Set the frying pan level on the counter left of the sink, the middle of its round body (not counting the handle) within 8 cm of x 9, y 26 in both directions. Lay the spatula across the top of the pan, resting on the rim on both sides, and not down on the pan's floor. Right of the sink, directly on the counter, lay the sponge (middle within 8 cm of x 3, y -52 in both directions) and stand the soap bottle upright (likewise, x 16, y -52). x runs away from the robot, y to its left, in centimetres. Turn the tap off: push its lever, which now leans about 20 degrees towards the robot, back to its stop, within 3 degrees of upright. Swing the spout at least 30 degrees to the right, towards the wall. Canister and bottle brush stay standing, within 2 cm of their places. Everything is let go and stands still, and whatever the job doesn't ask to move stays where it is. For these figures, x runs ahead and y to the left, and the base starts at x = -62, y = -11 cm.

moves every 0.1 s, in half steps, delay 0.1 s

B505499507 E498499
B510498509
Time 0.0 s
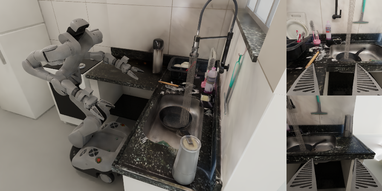C534 R442681469585539465462500407118e301628547 L492676591588535468465501406119e334629632 E500539

B514497511
B518495513
B520494513
B521494513
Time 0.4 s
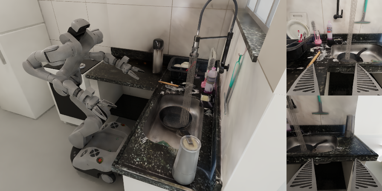C534 R446681469586539467464500407118e304628545 L494676592589535470467501406119e334629630 E500539

B521494513
B521494514
B521494514
B521494513
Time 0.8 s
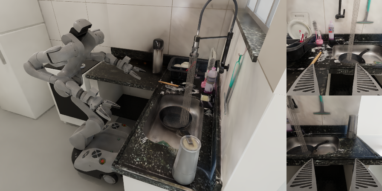C534 R453681468587539469467500406118e308628540 L497676593589535472470501405119e336629626 E500539

B521494513
B521494513
B521494514
B521494514
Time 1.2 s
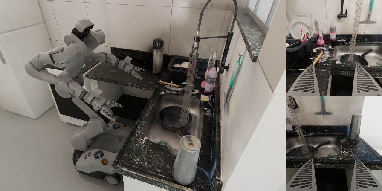C534 R459681468588539472470500405118e313628535 L500676593590535475472501404119e339629622 E500539

B521494513
B521493513
B521493513
B521493513
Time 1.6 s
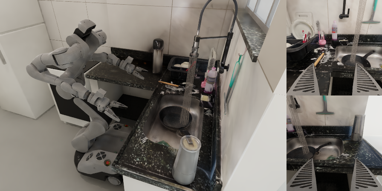C534 R467681467589539475473500404118e319628530 L504676593591535477475501403119e342629618 E500539

B521494514
B521494513
B521494513
B521494513
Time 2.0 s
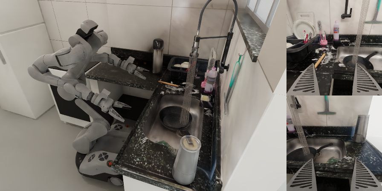C534 R473681466589539477475500403118e324628525 L507676594591535480478501402119e344629614 E500539

B521494514
B520494514
B520494514
B520493513
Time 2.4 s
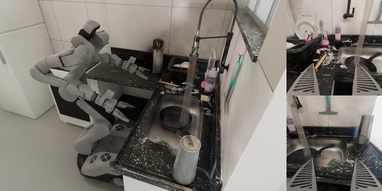C534 R480681466590539479478500403118e328628521 L510676595592535482481501402119e347629610 E500539

B520493513
B521493513
B521494513
B521494514
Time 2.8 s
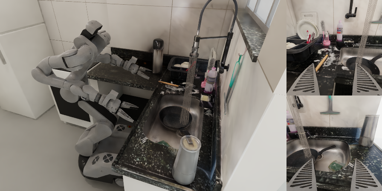C534 R486681466590539482480500402118e333628517 L513676595592535485483501401119e349629607 E500539

B521494513
B521494514
B521493513
B521493514
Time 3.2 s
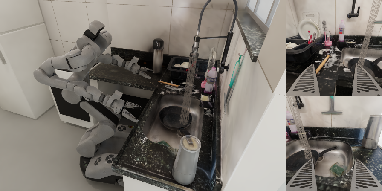C534 R493681466591539484483500401118e339628513 L516676596593535487486501401119e352629603 E500539

B521493514
B521494514
B520494513
B520494513
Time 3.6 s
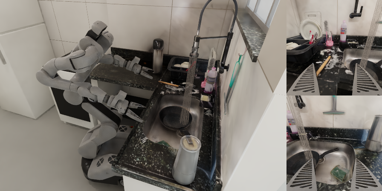C534 R501681467591539487486500401118e345628508 L520676597593535490489501401119e356629599 E500539

B520494513
B520494513
B516495510
B511496506
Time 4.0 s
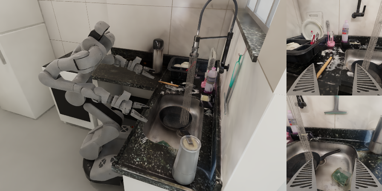C534 R506681467592539489488500401118e349628505 L522676598593535492491501400119e358629596 E500539

B507497503
hold
hold
hold
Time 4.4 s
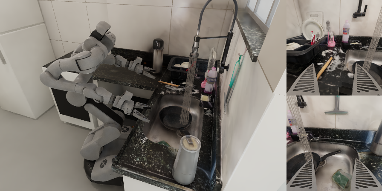C534 R509681467592539490489500401118e352628503 L524676598593535493492501400119e360629595 E500539

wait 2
R513484509500494496500 L515490489500504498494
R524468520501488492500 L532480477498506496494
R546440536503478486500 L557464461497512494486e542574562
R559424547504470484500 L573450447497516492489e567600576
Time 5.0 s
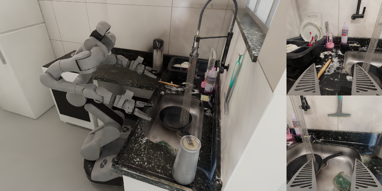C534 R512677469593536496495500400118e353631501 L528673595594534490489500401110e364635597 E500539

R571408556504464480500 L590436431497520488482
R578396561504462476500 L600428428497520486487
R580390563504464476500 L604424426497522486480
R580392559504466478500e610608405 L604422426495522486486
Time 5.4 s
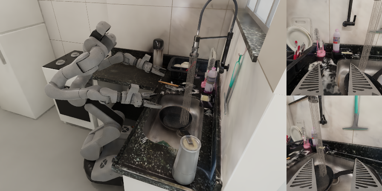C534 R526657482595521523523503403118e367651486 L547661580593527475474498403080e388659608 E500539

R577390555502470480500e627598402 L604424430495520486480
R575388555502472482500 L604424430497520486487
R573384553503476484490 L602424426495522486481
R575382547503478484490 L602424428495522486487
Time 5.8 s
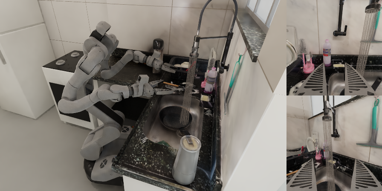C534 R541636493590509542542502409113e393667470 L567648565590518460460497408052e420673611 E500539

R572378541501484486486 L602426430495520488480
R572376540501488488492 L600426428497520488487
R568374542503488488488 L600424428497520488480
R568372538503490490492e683468463 L600422430495520486487
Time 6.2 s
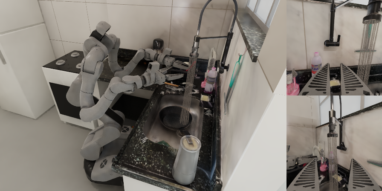C534 R554614502585501552552501415096e429671461 L587635551584510447447497415024e449673611 E500539

R566378536501492490488e667450464 L598422431495520486483
R565384534499492490492 L598426431497520488490
R561410534501494492494 L588434434497514490490
R557434535501496494500e575456485 L579442438497508492500
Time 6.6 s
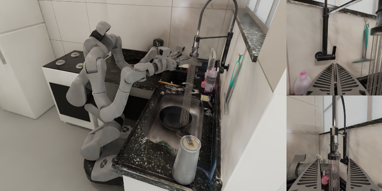C534 R566596510582497557557500418083e455665457 L604624538578504437437499422002e470667610 E500539

R559460533e549464483 L569454439498504496500
R559472533 L569462441
R553480529 L554472455
R548482522 L541478468
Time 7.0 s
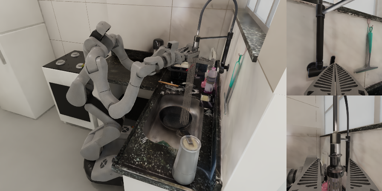C534 R577591518581496558558500419082e466659456 L618617526576501435435499424000e484659604 E500539

R529488511e513486491 L530488479
R510490499e503490484 L522490482
R502494498 L521494484
L521494486
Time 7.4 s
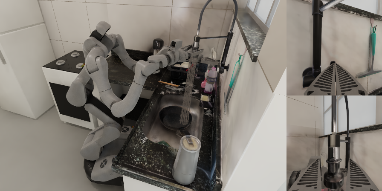C534 R582589520582495557558500418082e469657456 L623615521576501435435499424000e489655601 E500539

L515496493
L508496497
L504498502
hold
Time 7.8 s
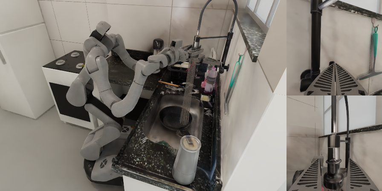C534 R582589520582495558558500418082e469656456 L625615519576501435435499424000e490654600 E500539

hold
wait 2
R506502481500500500481 L504500500
R510502461500500500481 L506500497
R519502442500502500480 L508500497
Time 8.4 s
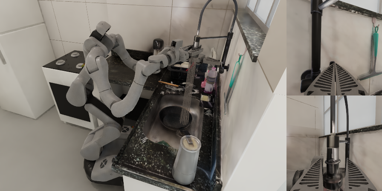C534 R582588519581495558558500419066e469656454 L626615519576501435435500424000e491654600 E500539

R524506437500502500488 L510500497
R532506431500504500494 L510500495
R532506433 L508500495
R538506434 L508500495
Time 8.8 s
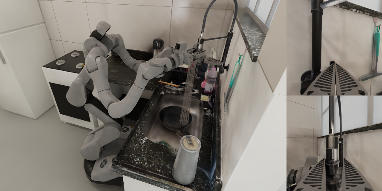C534 R586588508581495558558500419049e467654449 L627615519576501435435500424000e492653600 E500539

R540504436 L508500495
R542498438 L506498497
R545498442
R547498447
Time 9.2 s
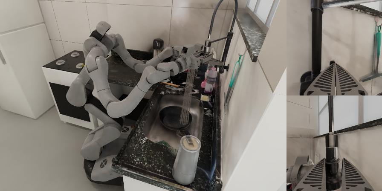C534 R595589495581495558558501419049e468650444 L629615518576501435435500424000e492652600 E500539

R550496449
R546494454
R542494460
R524494476
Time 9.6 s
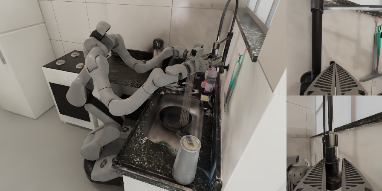C534 R603589488581495558558501419049e471646443 L629615518576501435435500424000e492652600 E500539

R509496487
R502498496
R502500496
R502500496
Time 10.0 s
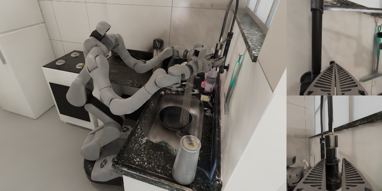C534 R605589486582495558558501418049e472645442 L629615518576501435435500424000e492652600 E500539

R502500496
hold
hold
hold
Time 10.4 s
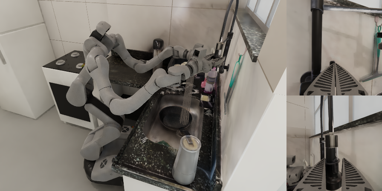C534 R605589486582495557557500418049e471645442 L629615518576501435435500424000e492652600 E500539

R481500492498500500513 L485500513
R460502484498500500513 L470500525
R433514474500498502514 L446510545504504504500
R416522464500496504509 L427514555509506507500
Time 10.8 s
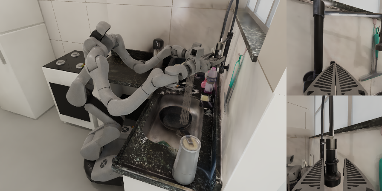C534 R598586480582494557557498418064e466647440 L623613523576501434434500424000e491653604 E500539

R419554493499498506505 L429518553520512520500
R426580529499502508500 L433522538529520529500
R437596556499502510500 L442508542535522531500
R444600569499502510500 L443508539539522533500
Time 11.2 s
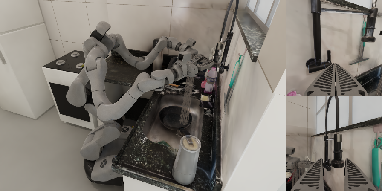C534 R585594480583496555555498417067e455653438 L610618530566522428426500432000e493646615 E500539

R446596571499502510500 L450504545539520533500
R446594569497504510500 L452498549537520531500
R448592565497504508500 L449516575544516536500e502236606
R448592567499504508500 L449516605548512540500e492236565
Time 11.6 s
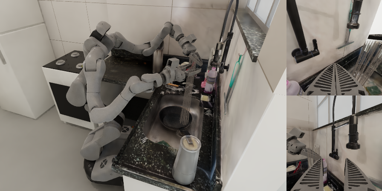C534 R575611493585501553553499415067e441663444 L596624529543552427415497448000e502615632 E500539

R448590565499504508500 L458520634541498534514e472280545
R446588565499504508500 L460520632535488527508e459332532
R450586571499504508500 L475532623526480516513
R455582574499504508500 L475544603519478508508
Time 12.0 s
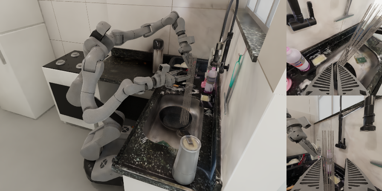C534 R564630508587507549549499413067e424669452 L585637552526580446417491445009e498579641 E500539

R465576580497504508500 L469570597517476508513
R472574585497504508500 L469578597515476509509
R485568596499506506500 L469582595515476511513
R494566607499506506500e499518556 L464588594515476511509e470504527
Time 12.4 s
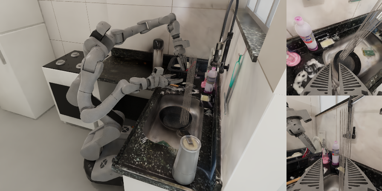C534 R559645524588513547547499412067e416672459 L579651568528587459426492433022e491575647 E500539

R514554609499506506500 L466586591515476509513
R528550610499506506500 L468582589515476509510
R559544595496512504506 L464590588515476511513
R584542583498516504506 L462592588515476511509
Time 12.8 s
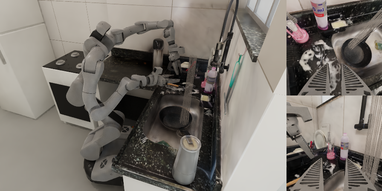C534 R561658547589518542543500410068e421675472 L572669586528592474439495421038e486578652 E500539

R613528552500520502516 L465582580513478511511
R629518526502524500514 L468574569511480509508e487506511
R635512508502526500518 L475556551507486507507e491500507
R633510504502524500512 L489528535504490504500
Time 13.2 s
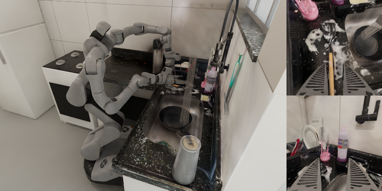C534 R584666555594520528528499404086e436675490 L565686602524596486452499412050e484580655 E500539

R623504503502522498515 L496512518502494502500
R614504499500522498510e573456576 L496506504
R588502500500516500510e560460559 L496502500
R561498506502510500506 L496502500
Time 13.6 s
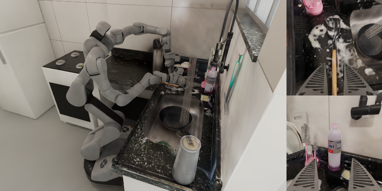C534 R608669554597520512513499401103e451668504 L565688605523597489455500411052e483580655 E500539

R532494503502506500500 L496502500
R510496503 L496502500e498488500
L496502500e498488498
L510488495
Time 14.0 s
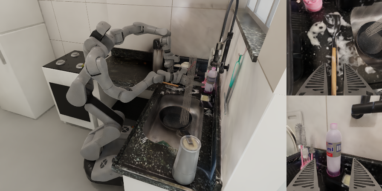C534 R614669555598520509509500400106e456665508 L564689606522597489455500411052e483580655 E500539

hold
L494508501
L496504500
hold
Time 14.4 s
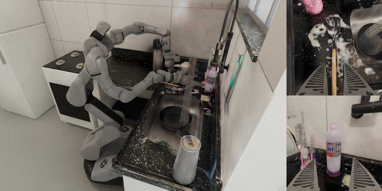C534 R614669555598520509509500400106e456665508 L564689605523597489455500411052e483579655 E500539

hold
hold
hold
hold
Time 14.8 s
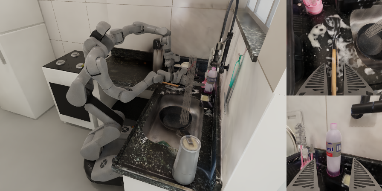C534 R614669555598520509509500400106e457664509 L564688605523597488455500411052e483579655 E500539

R520500502
R541500504
R559494511
R568494514
R570492514e567454504
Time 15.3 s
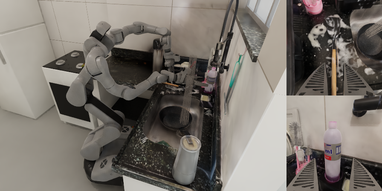C534 R623670555598520508509499400106e463660510 L564688605523597489455500411052e483579655 E500539

R568492514e567450504
R563488504
R553488509
R531492509502498500460
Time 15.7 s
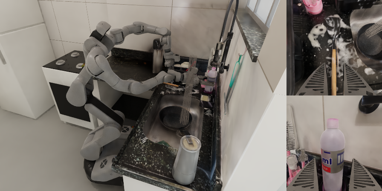C534 R637670557598520508509499400106e474650512 L564688605523597489455500411052e483579655 E500539

R511492507502498500460
R500498504502500500460
R498500502500500500460
R500500502500500500460
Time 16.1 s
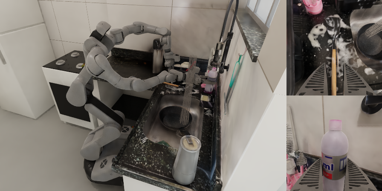C534 R638669557598519509509499400071e477647514 L564688605523597489455500411052e483579655 E500539

R500500502500500500460
R498486502
R498472502
R500460500e510504479
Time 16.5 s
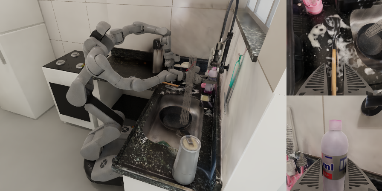C534 R638666558598519509509499400071e477647513 L564688605523597489455500411052e483579655 E500539

R500454498e514502477
R505446493
R502456498
R500476498
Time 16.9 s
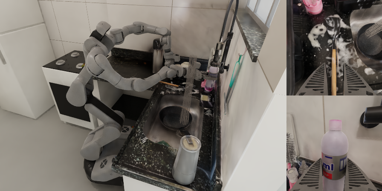C534 R638659558598520509509499400071e479647511 L564688605523597489455500411052e483579655 E500539

R502490496
R502498496
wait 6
R480500498
R457500496
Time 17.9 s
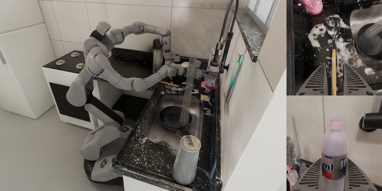C534 R637655557598519508509500400071e477649509 L564688605523597489455500411052e483579655 E500539

R423512495
R399516493
R379520491
R367522490
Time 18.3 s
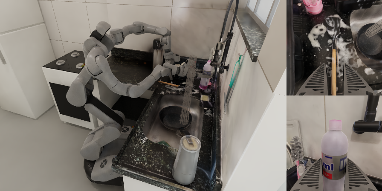C534 R619654555598518508509500400071e466660504 L564688605523597489455500411052e483579655 E500539

R363526491
R362526489
R364524484
R362520483
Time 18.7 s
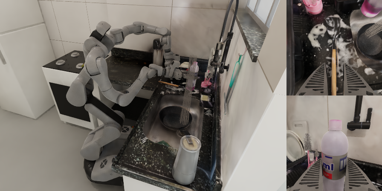C534 R595656554598519509509500400071e450670499 L564688605523597489455500411052e483579655 E500539

R370522462e368530482
R376522443e361522475
R392530420
R412526400500502504490
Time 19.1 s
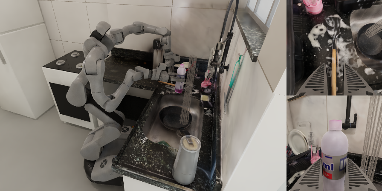C534 R569658542598518509509500400071e424675490 L564688605523597489455500411052e483579655 E500539

R433522386e399494427
R445522387500500502490e403486429
R449522382
R449522386500500502490
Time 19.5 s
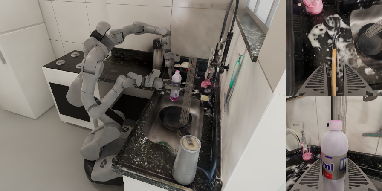C534 R560659519598518506506500400071e408674477 L564688605523597489455500411052e483579655 E500539

R448522388498502502490
R448524388
R450524388
R450526390502500504490e408442480
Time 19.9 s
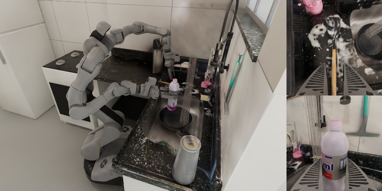C534 R551660490598517504505499400071e389665463 L564689605523597489455500411052e483579655 E500539

R452526390503502506490e415446498
R455530382503504506490
R459528379502506504490
R461526377502506504490
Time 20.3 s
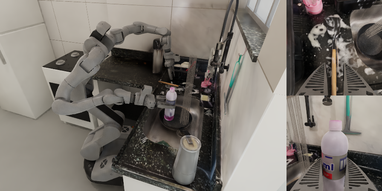C534 R543662465598518502502499400070e375655460 L564689605523597489455500411052e483579655 E500539

R462522375500506504490
R464520373500508502490
R466520375502508502490
R468518370502508502490
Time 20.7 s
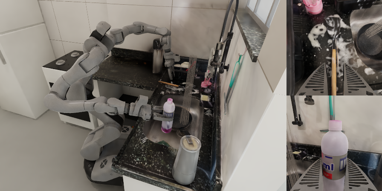C534 R538664442598519498498499400070e370651460 L564689605523597489455500411052e483579655 E500539

R468516370500508502490
R468516370500508502490
R471514380502506500490
R476510388502506500490e519510486
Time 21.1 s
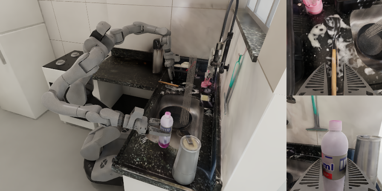C534 R532666416598520493493500400070e371650458 L564689605523597489455500411052e483579655 E500539

R484514415
R489522441500504500490
R493530469
R497538486
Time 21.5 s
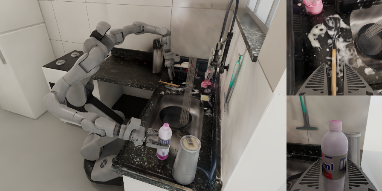C534 R529670400598520490490500401070e374652456 L564689605523597488455500411052e483579655 E500539

R500536498
R500528498
R498520498
R498516498
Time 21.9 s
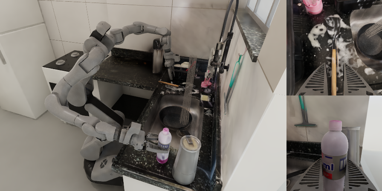C534 R529675400598519490490500401070e375653457 L564689605523597488455500411052e483579655 E500539

R498510500
R498506500
R498504500498500500540
R498504502498500500540
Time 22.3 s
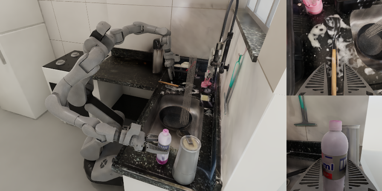C534 R529677399598519490490500401073e375654457 L564689605523597488455500411052e483579655 E500539

R498506502500500500534
R498506500500500502508
hold
hold
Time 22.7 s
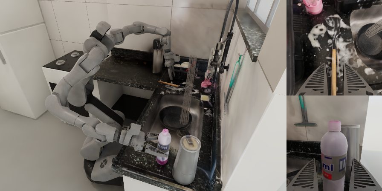C534 R529677400598519490490500401108e375654457 L564689605523597488455500411052e483579655 E500539

hold
hold
hold
hold
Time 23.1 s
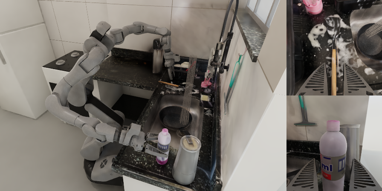C534 R528677399598520490490500401108e375654458 L564689605523597488455500411052e483579655 E500539

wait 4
R480496502 L506520499
R460494506 L510540497
R429494511 L510552495
R405492513 L510554495
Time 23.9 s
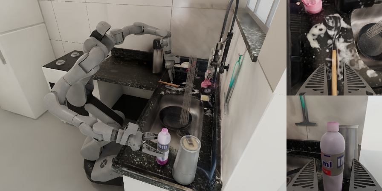C534 R523676400597520490490499401108e372651459 L566693604523597488455500411052e485580654 E500539

R416502544498486500500 L510552495
R437510576492474503500 L508548497
R479520598487462507500 L508544497
R515526615485454507500 L508542497
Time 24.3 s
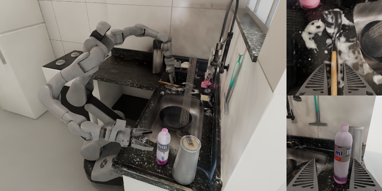C534 R509677411598521502503495400108e363645464 L568702603523597488455500411052e488584652 E500539

R536528625485450507500 L504526498
R540522623484450505500 L500510502
R540520623484450505500 L500502504500498500460e502488498
R540520623484450505500 L500502504502498500460e502488496
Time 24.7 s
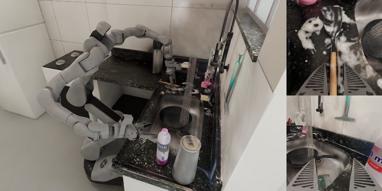C534 R515684440588530536542485410108e369644452 L568707603523597489456500410034e490585651 E500539

R542522625484448505500 L506494497500500498466
R542522625482448506500 L504496500500500498482
R541522621480448506500 L496506504500500500482
R539524619480448504500 L498502502500500500482
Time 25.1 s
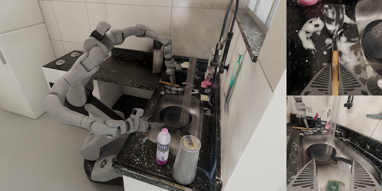C534 R522690466568540561572479434108e384645438 L569707603523597488455500410018e490584651 E500539

R538532607476448502496e617506439 L498480498500498500490
R535534597472448499500 L494458497500496500490
R533536579469450493483 L490430499502494502490
R530536564467452489485 L488410497502492502490e486456501
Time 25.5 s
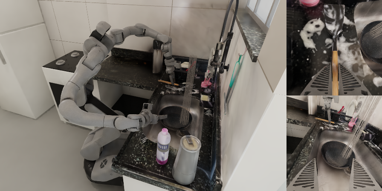C534 R525699486544552573590474464100e403646428 L567701602523597489458500409018e489582651 E500539

R527540552464454485480 L499392492502490502490
R528538544464454483487 L511378487502486500490
R528534542468456483481 L521380486502486500490
R534530543470458483488 L523386486504488502490
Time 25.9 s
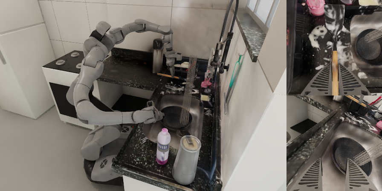C534 R525713498522568570594465504072e423647425 L566681600521597492466499406018e488572650 E500539

R530526541475464486486 L519410490504490500490
R528516538479470488492e572510517 L517430492502492498490
R519512530485478491492e555498507 L510464497e498454476
R522504516489484493500 L508486499e498460478
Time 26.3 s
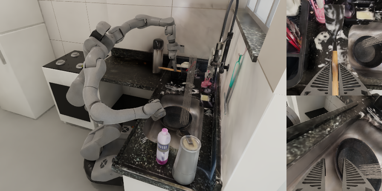C534 R527721506511578561587462532053e437651429 L567666598519598494473500404018e489563645 E500539

R515500507494492497500 L514480497
R509496505 L508488497
L504498500
hold
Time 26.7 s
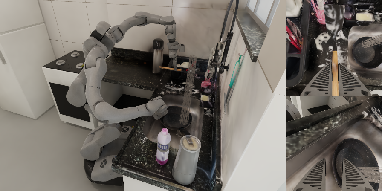C534 R529722508510580559584462538051e441651430 L568664598520598494473500404018e488559643 E500539

hold
hold
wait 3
R506516503
R513534509
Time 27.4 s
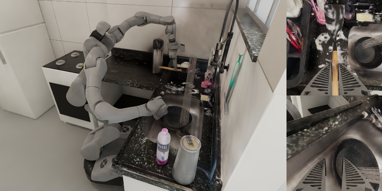C534 R529722508510581558584462538051e442652431 L569664598521598494473500404018e488559642 E500539

R519544514
R524546516e522508516
R525546514e525506514
R533540505
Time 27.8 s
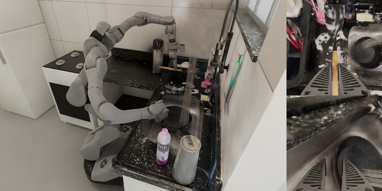C534 R531732511509581558584463539051e445655435 L569664598521598494473500404018e488559642 E500539

R527536508
R521536510
R513520507502500498460
R506504503502500498460
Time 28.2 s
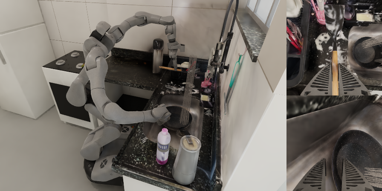C534 R536740512510581558584462539031e448657439 L569664598521598494473500404018e488559642 E500539

R502500500502500500469
R502500498502500500492
R502500498500500500495
R502500498500502500495
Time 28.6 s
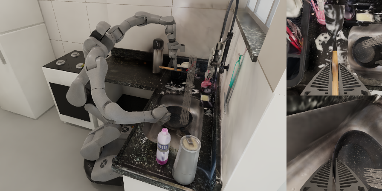C534 R536740512510580559584461539005e449657439 L569664598521598494473500404018e488559642 E500539

R502500500500502500495
R500484500
R500470500
R500454502
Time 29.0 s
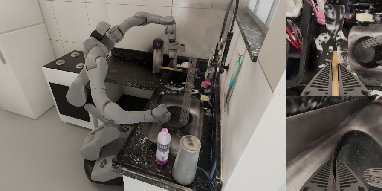C534 R536739511510581558584462539005e449656438 L569664598521598494473500404018e488559642 E500539

R501448506e502476474
R501452506e504474474
R508450501
R508466503
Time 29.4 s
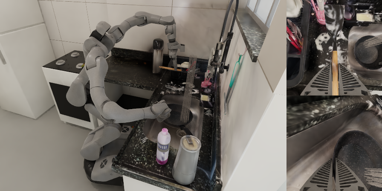C534 R535731511510581558584462539005e448653435 L569664598521598494473500404018e488559642 E500539

R507482505
R505490506
R505490506
R505490506
R505490506
R505490506
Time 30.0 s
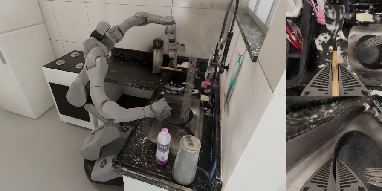C534 R536729511510581558584462538005e448652434 L569664598521598494473500404018e488559642 E500539

R502494504
hold
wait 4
R499480508
R497460514
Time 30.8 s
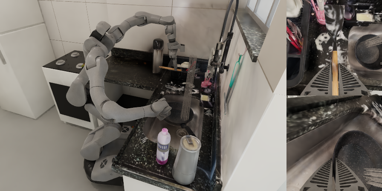C534 R536726512510580559584461538005e449651433 L569664598521598494473500404018e488559642 E500539

R490432525
R487414531500502500495
R487402537e514464475
R485402538498502502495e522460476
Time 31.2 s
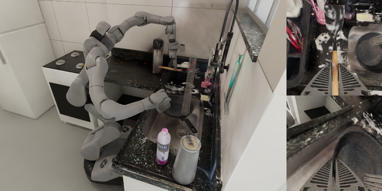C534 R534712518511580559584461537005e449649431 L569664598521598494473500404018e488559642 E500539

R494398541
R496400549498504498495
R503420572
R506442590500504498495e567492530
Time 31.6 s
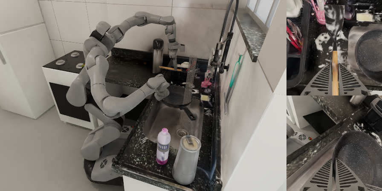C534 R532692528512580559586462535005e456643430 L569664598521598494473500404018e488559642 E500539

R515468599500506498495e572494542
R529476600500506496495
R532490604500504496495
R530494608500506496495
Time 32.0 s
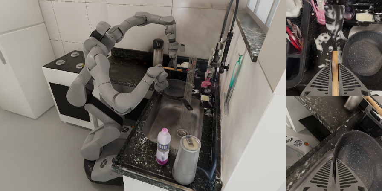C534 R534688548513580558587463532005e469644439 L569664597521598494473500404018e489559642 E500539

R530496608500506496495e567494572
R528494608500506498495e565486572
R532492602500506498495
R528494602502506496495
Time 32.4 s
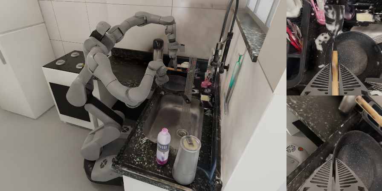C534 R538689569515581557588463528005e481645454 L569664597521598494473500404018e489559642 E500539

R521508576
R515520553
R512534523e504504518
R509540509e494508505
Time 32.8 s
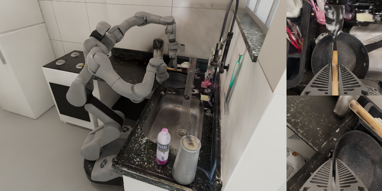C534 R541691583517580557589462526005e485645466 L569664597521598494473500404018e489559642 E500539

R504536500
R504534498
R504528498
R506522497
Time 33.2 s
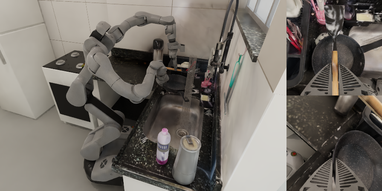C534 R541697584517580558589462526005e484647466 L569664598521598494473500404018e489559642 E500539

R506514497
R504508498
R504506498498502498538
R506506497498502498538
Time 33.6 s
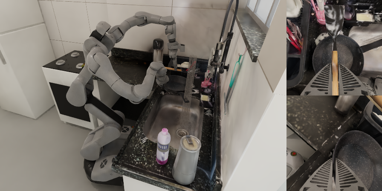C534 R541698584518580558589462526010e484647466 L569664598521598494473500404018e489559642 E500539

R502508498498500500527
R500508496498500500506
R498508496
R498506498
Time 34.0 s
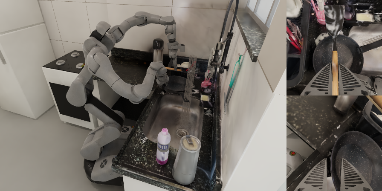C534 R542698584519580557588461526041e484648466 L569664598521598494473500404018e489559642 E500539

R498506498
R498504498
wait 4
R494480497 L500522496
R486460495 L499542490
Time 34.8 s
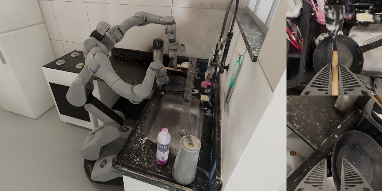C534 R540698583518581557589462526041e484647466 L569665597521598495473501404018e489560642 E500539

R479428492 L496570480
R473412488 L496588476e523522488
R476422458486504505500 L492584481e523518488
R481440429475510510500 L497562484
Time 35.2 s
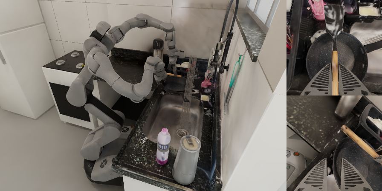C534 R535685578517583553590465526041e489639465 L569680594521598495473500404018e492563642 E500539

R493450404465516513509 L497554490
R497460386457520518509e568352500 L494552497
R506458373453522518510e560334502 L494542499
R520450366451524515506 L494534499
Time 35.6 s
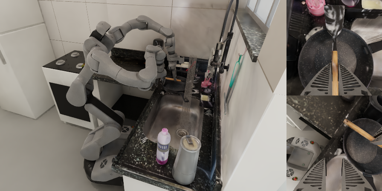C534 R531681559509595529596484523050e498621464 L569688593521598495473500404018e494566641 E500539

R514468368455526514509 L496526498
R514486372459530512507 L496518498
R522506367465536509513e501374506 L496510498
R529516379470536505511 L496506498
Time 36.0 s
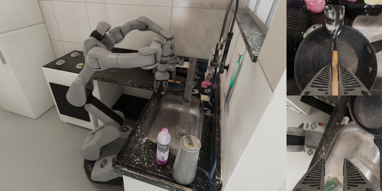C534 R530682530497600496600504505060e503593465 L569692593521598494473500404018e495568641 E500539

R520540390478534502515 L498504498500502502530
R511558397482536504511 L498504500500502502530
R511566397482538504514 L496504500502502502525
R511570399482538504510 L496502500500500500506
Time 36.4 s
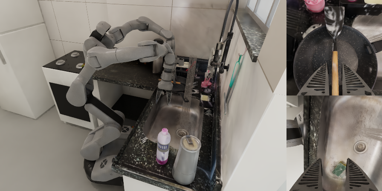C534 R533692506489598481597506478078e503587465 L569693593521598494473500404044e496568640 E500539

R507574401484538503514 L496502500
R503578401484538505510
R501580400484538505514 L502480500500500500507
R499582402484538505510 L502458500500500500507
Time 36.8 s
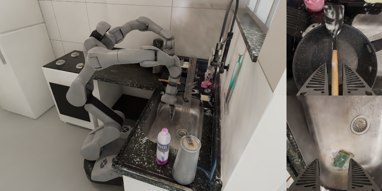C534 R535708484481594472588504452094e503594464 L568692593520598494473500404048e495568641 E500539

R497578408486536505513 L498424502500500500519
R498572416488532505509e500558522 L493400507500500500516
R500556440490522503508e500542526 L485394515500500498536
R507538471496516500505 L478396524500500498529
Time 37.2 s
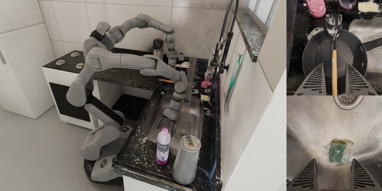C534 R535723461470590468572499431109e502606466 L566675594520598495473500404079e491561642 E500539

R501522492500508502500 L476418522500500498528
R502510500 L482438518500502498516
R503502506 L489468509500502500508e480470498
R504502504e503492508 L496488502e491476493
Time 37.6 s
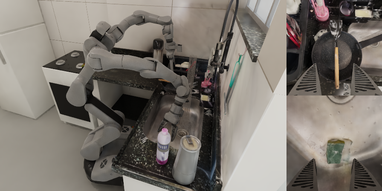C534 R534726460468589469570500428111e502610469 L561664598519598495473500404106e485556644 E500539

R504502504e503492508 L508488497
R511496509 L506494497
R503498506 L504498498
hold
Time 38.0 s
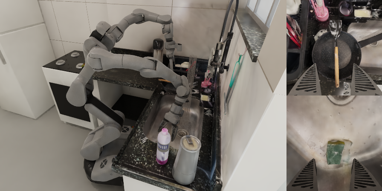C534 R535726460468589469570500429111e503609469 L562663598520598495472500404106e484554644 E500539

hold
hold
hold
hold
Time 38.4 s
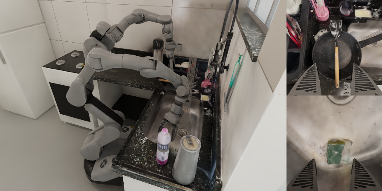C534 R535726461468589469570500428111e503609469 L562663598520598495472500404106e484554644 E500539

R497518494
R493538489
R483556486
R478564482
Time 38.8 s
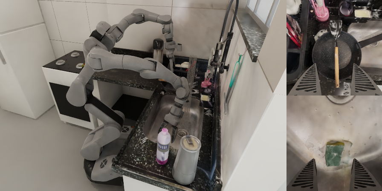C534 R535730459469590469570500429111e502612469 L562663598520598495472500404106e484554644 E500539

R476564484
R476560484
R476552484
R479548486e492522503
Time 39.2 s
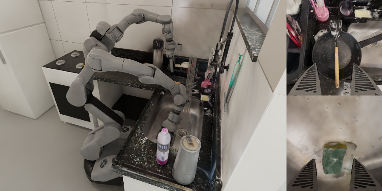C534 R532741456468590469570500429111e500619469 L562663598520598495472500404106e484554643 E500539

R485530493500502500460e496512504
R498510504500500500460
R494504503500500502460
R496502496498500500460
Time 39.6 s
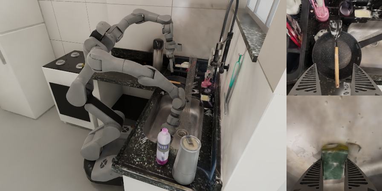C534 R530746455468590469569500428062e499622469 L562663598520598495472500404106e484554643 E500539

R497502494498500500460
R494502499500500502460
R496502496500500502460
R504488502
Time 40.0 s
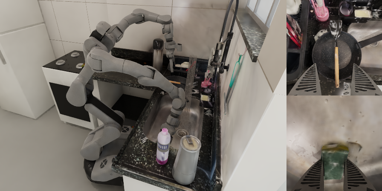C534 R529746455467589469569500428062e499621469 L562663598520598495472500404106e484554643 E500539

R511476507
R517458512
R521448514
R521452512
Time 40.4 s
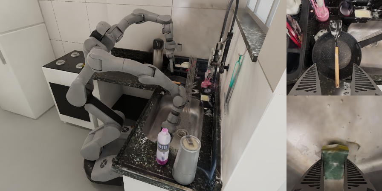C534 R531740457467589469569501428062e500618470 L562663598520598495472500404106e484554643 E500539

R519460508
R510476503
R506490499e504482504
R504496498e504486504
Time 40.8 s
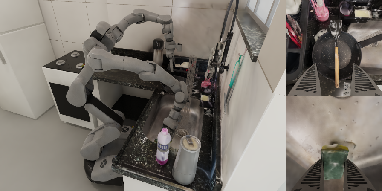C534 R532736458467589469569500428062e502615471 L562663598520598495472500404106e484554643 E500539

R511496507
R507496505
R504496504
hold
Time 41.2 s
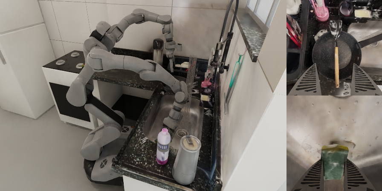C534 R533735458467589469570500428062e502614471 L562663598520598495472500404106e484554643 E500539

hold
hold
hold
hold
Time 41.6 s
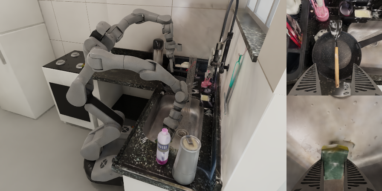C534 R533735458468589469570500428062e502612470 L562663598520598495472500404106e484554643 E500539

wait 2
R500480496502494498490
R497458490504490498490
R500422480506482495490
R502398476508476495490
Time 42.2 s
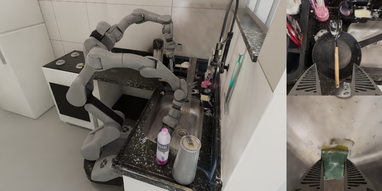C534 R532728456471590468575501434062e502600464 L562663598520598495472500404106e484554643 E500539

R502374474509472493490
R505362465507468491490
R490370453507476493490
R471380442505484493490
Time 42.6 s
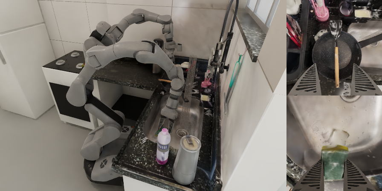C534 R530706451478593469585502448062e496577453 L562663598520598495472500404106e484554643 E500539

R441422427500504496490
R420458419496520500490
R404488415494530503490
R400502417492534503490
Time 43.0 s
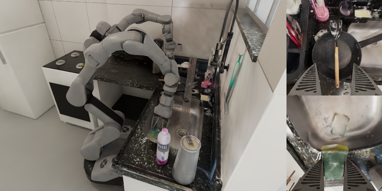C534 R516693436477592469582501443062e483563440 L562663598520598495472500404106e484554644 E500539

R402508421492534505490
R409508424492532505490
R431514444494524503490e460526456
R450518460496516502490e469530465
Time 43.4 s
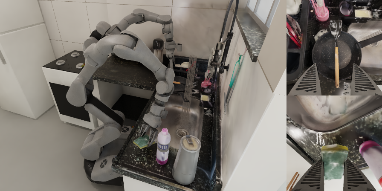C534 R498695420468590470567500426062e474565430 L562663598520598495472500404106e484554644 E500539

R470532481500508502490
R485542487
R495540492
R498534498
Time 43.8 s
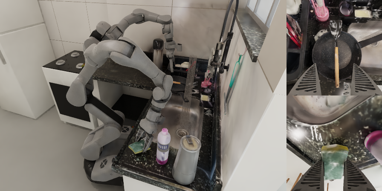C534 R493701416466590472563500422062e471570426 L562663598520598495472500404106e484554643 E500539

R498524500
R496518500
R498510502
R498506502
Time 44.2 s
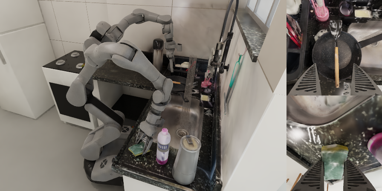C534 R492704416466590472563500422061e472573425 L562663598520598495472500404106e484554643 E500539

R500504500500502500540
R500504500500502500540
R500502500500500500540
R498502500500500500515
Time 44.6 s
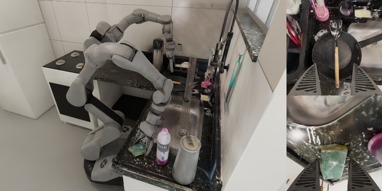C534 R493705416465590472562500422102e473573425 L562663598520598495472500404106e484554643 E500539

R498502500500500500506
hold
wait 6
R504486504
R511474507
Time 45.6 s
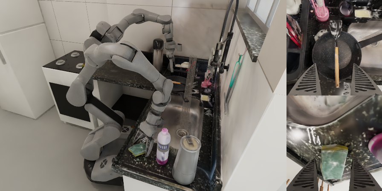C534 R492705416465589472562500422106e473572426 L562663598520598495472500404106e484554643 E500539

R523454514
R530440515
R533434513
R537432511
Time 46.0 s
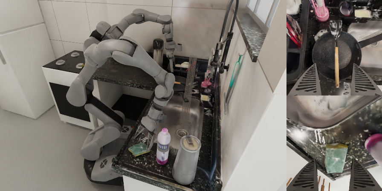C534 R495696420464589473562501421106e473568428 L562663598520598495472500404106e484554643 E500539

R533444507
R528456501
R520476496e505478516
R513488493e505486512
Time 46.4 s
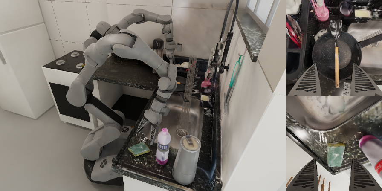C534 R499687422464589473562501422106e474563431 L562663598520598495472500404106e484554643 E500539

R508494497
R506496499
R506498499
R506498499
R504498500
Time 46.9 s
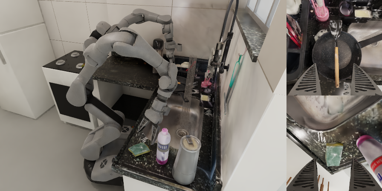C534 R500686422465590472563500422106e475561432 L562663598520598495472500404106e484554643 E500539

hold
hold
hold
hold
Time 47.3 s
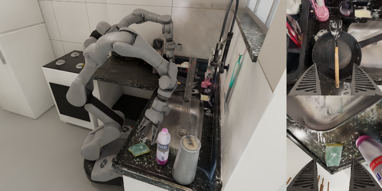C534 R500686421465590472563500422106e474561432 L562663598520598495472500404106e484554643 E500539

hold
hold
hold
hold
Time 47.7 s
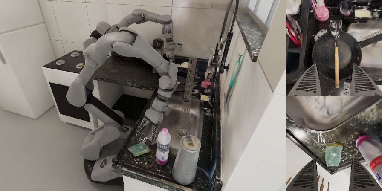C534 R500686421465590472563500422106e475561432 L562663598520598495472500404106e484554643 E500539

hold
hold
hold
hold
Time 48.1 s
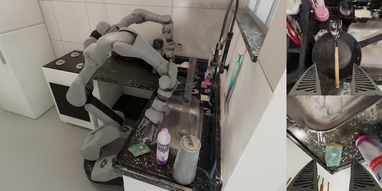C534 R500686421465590472563500422106e475561432 L562663598520598495472500404106e484554643 E500539

done
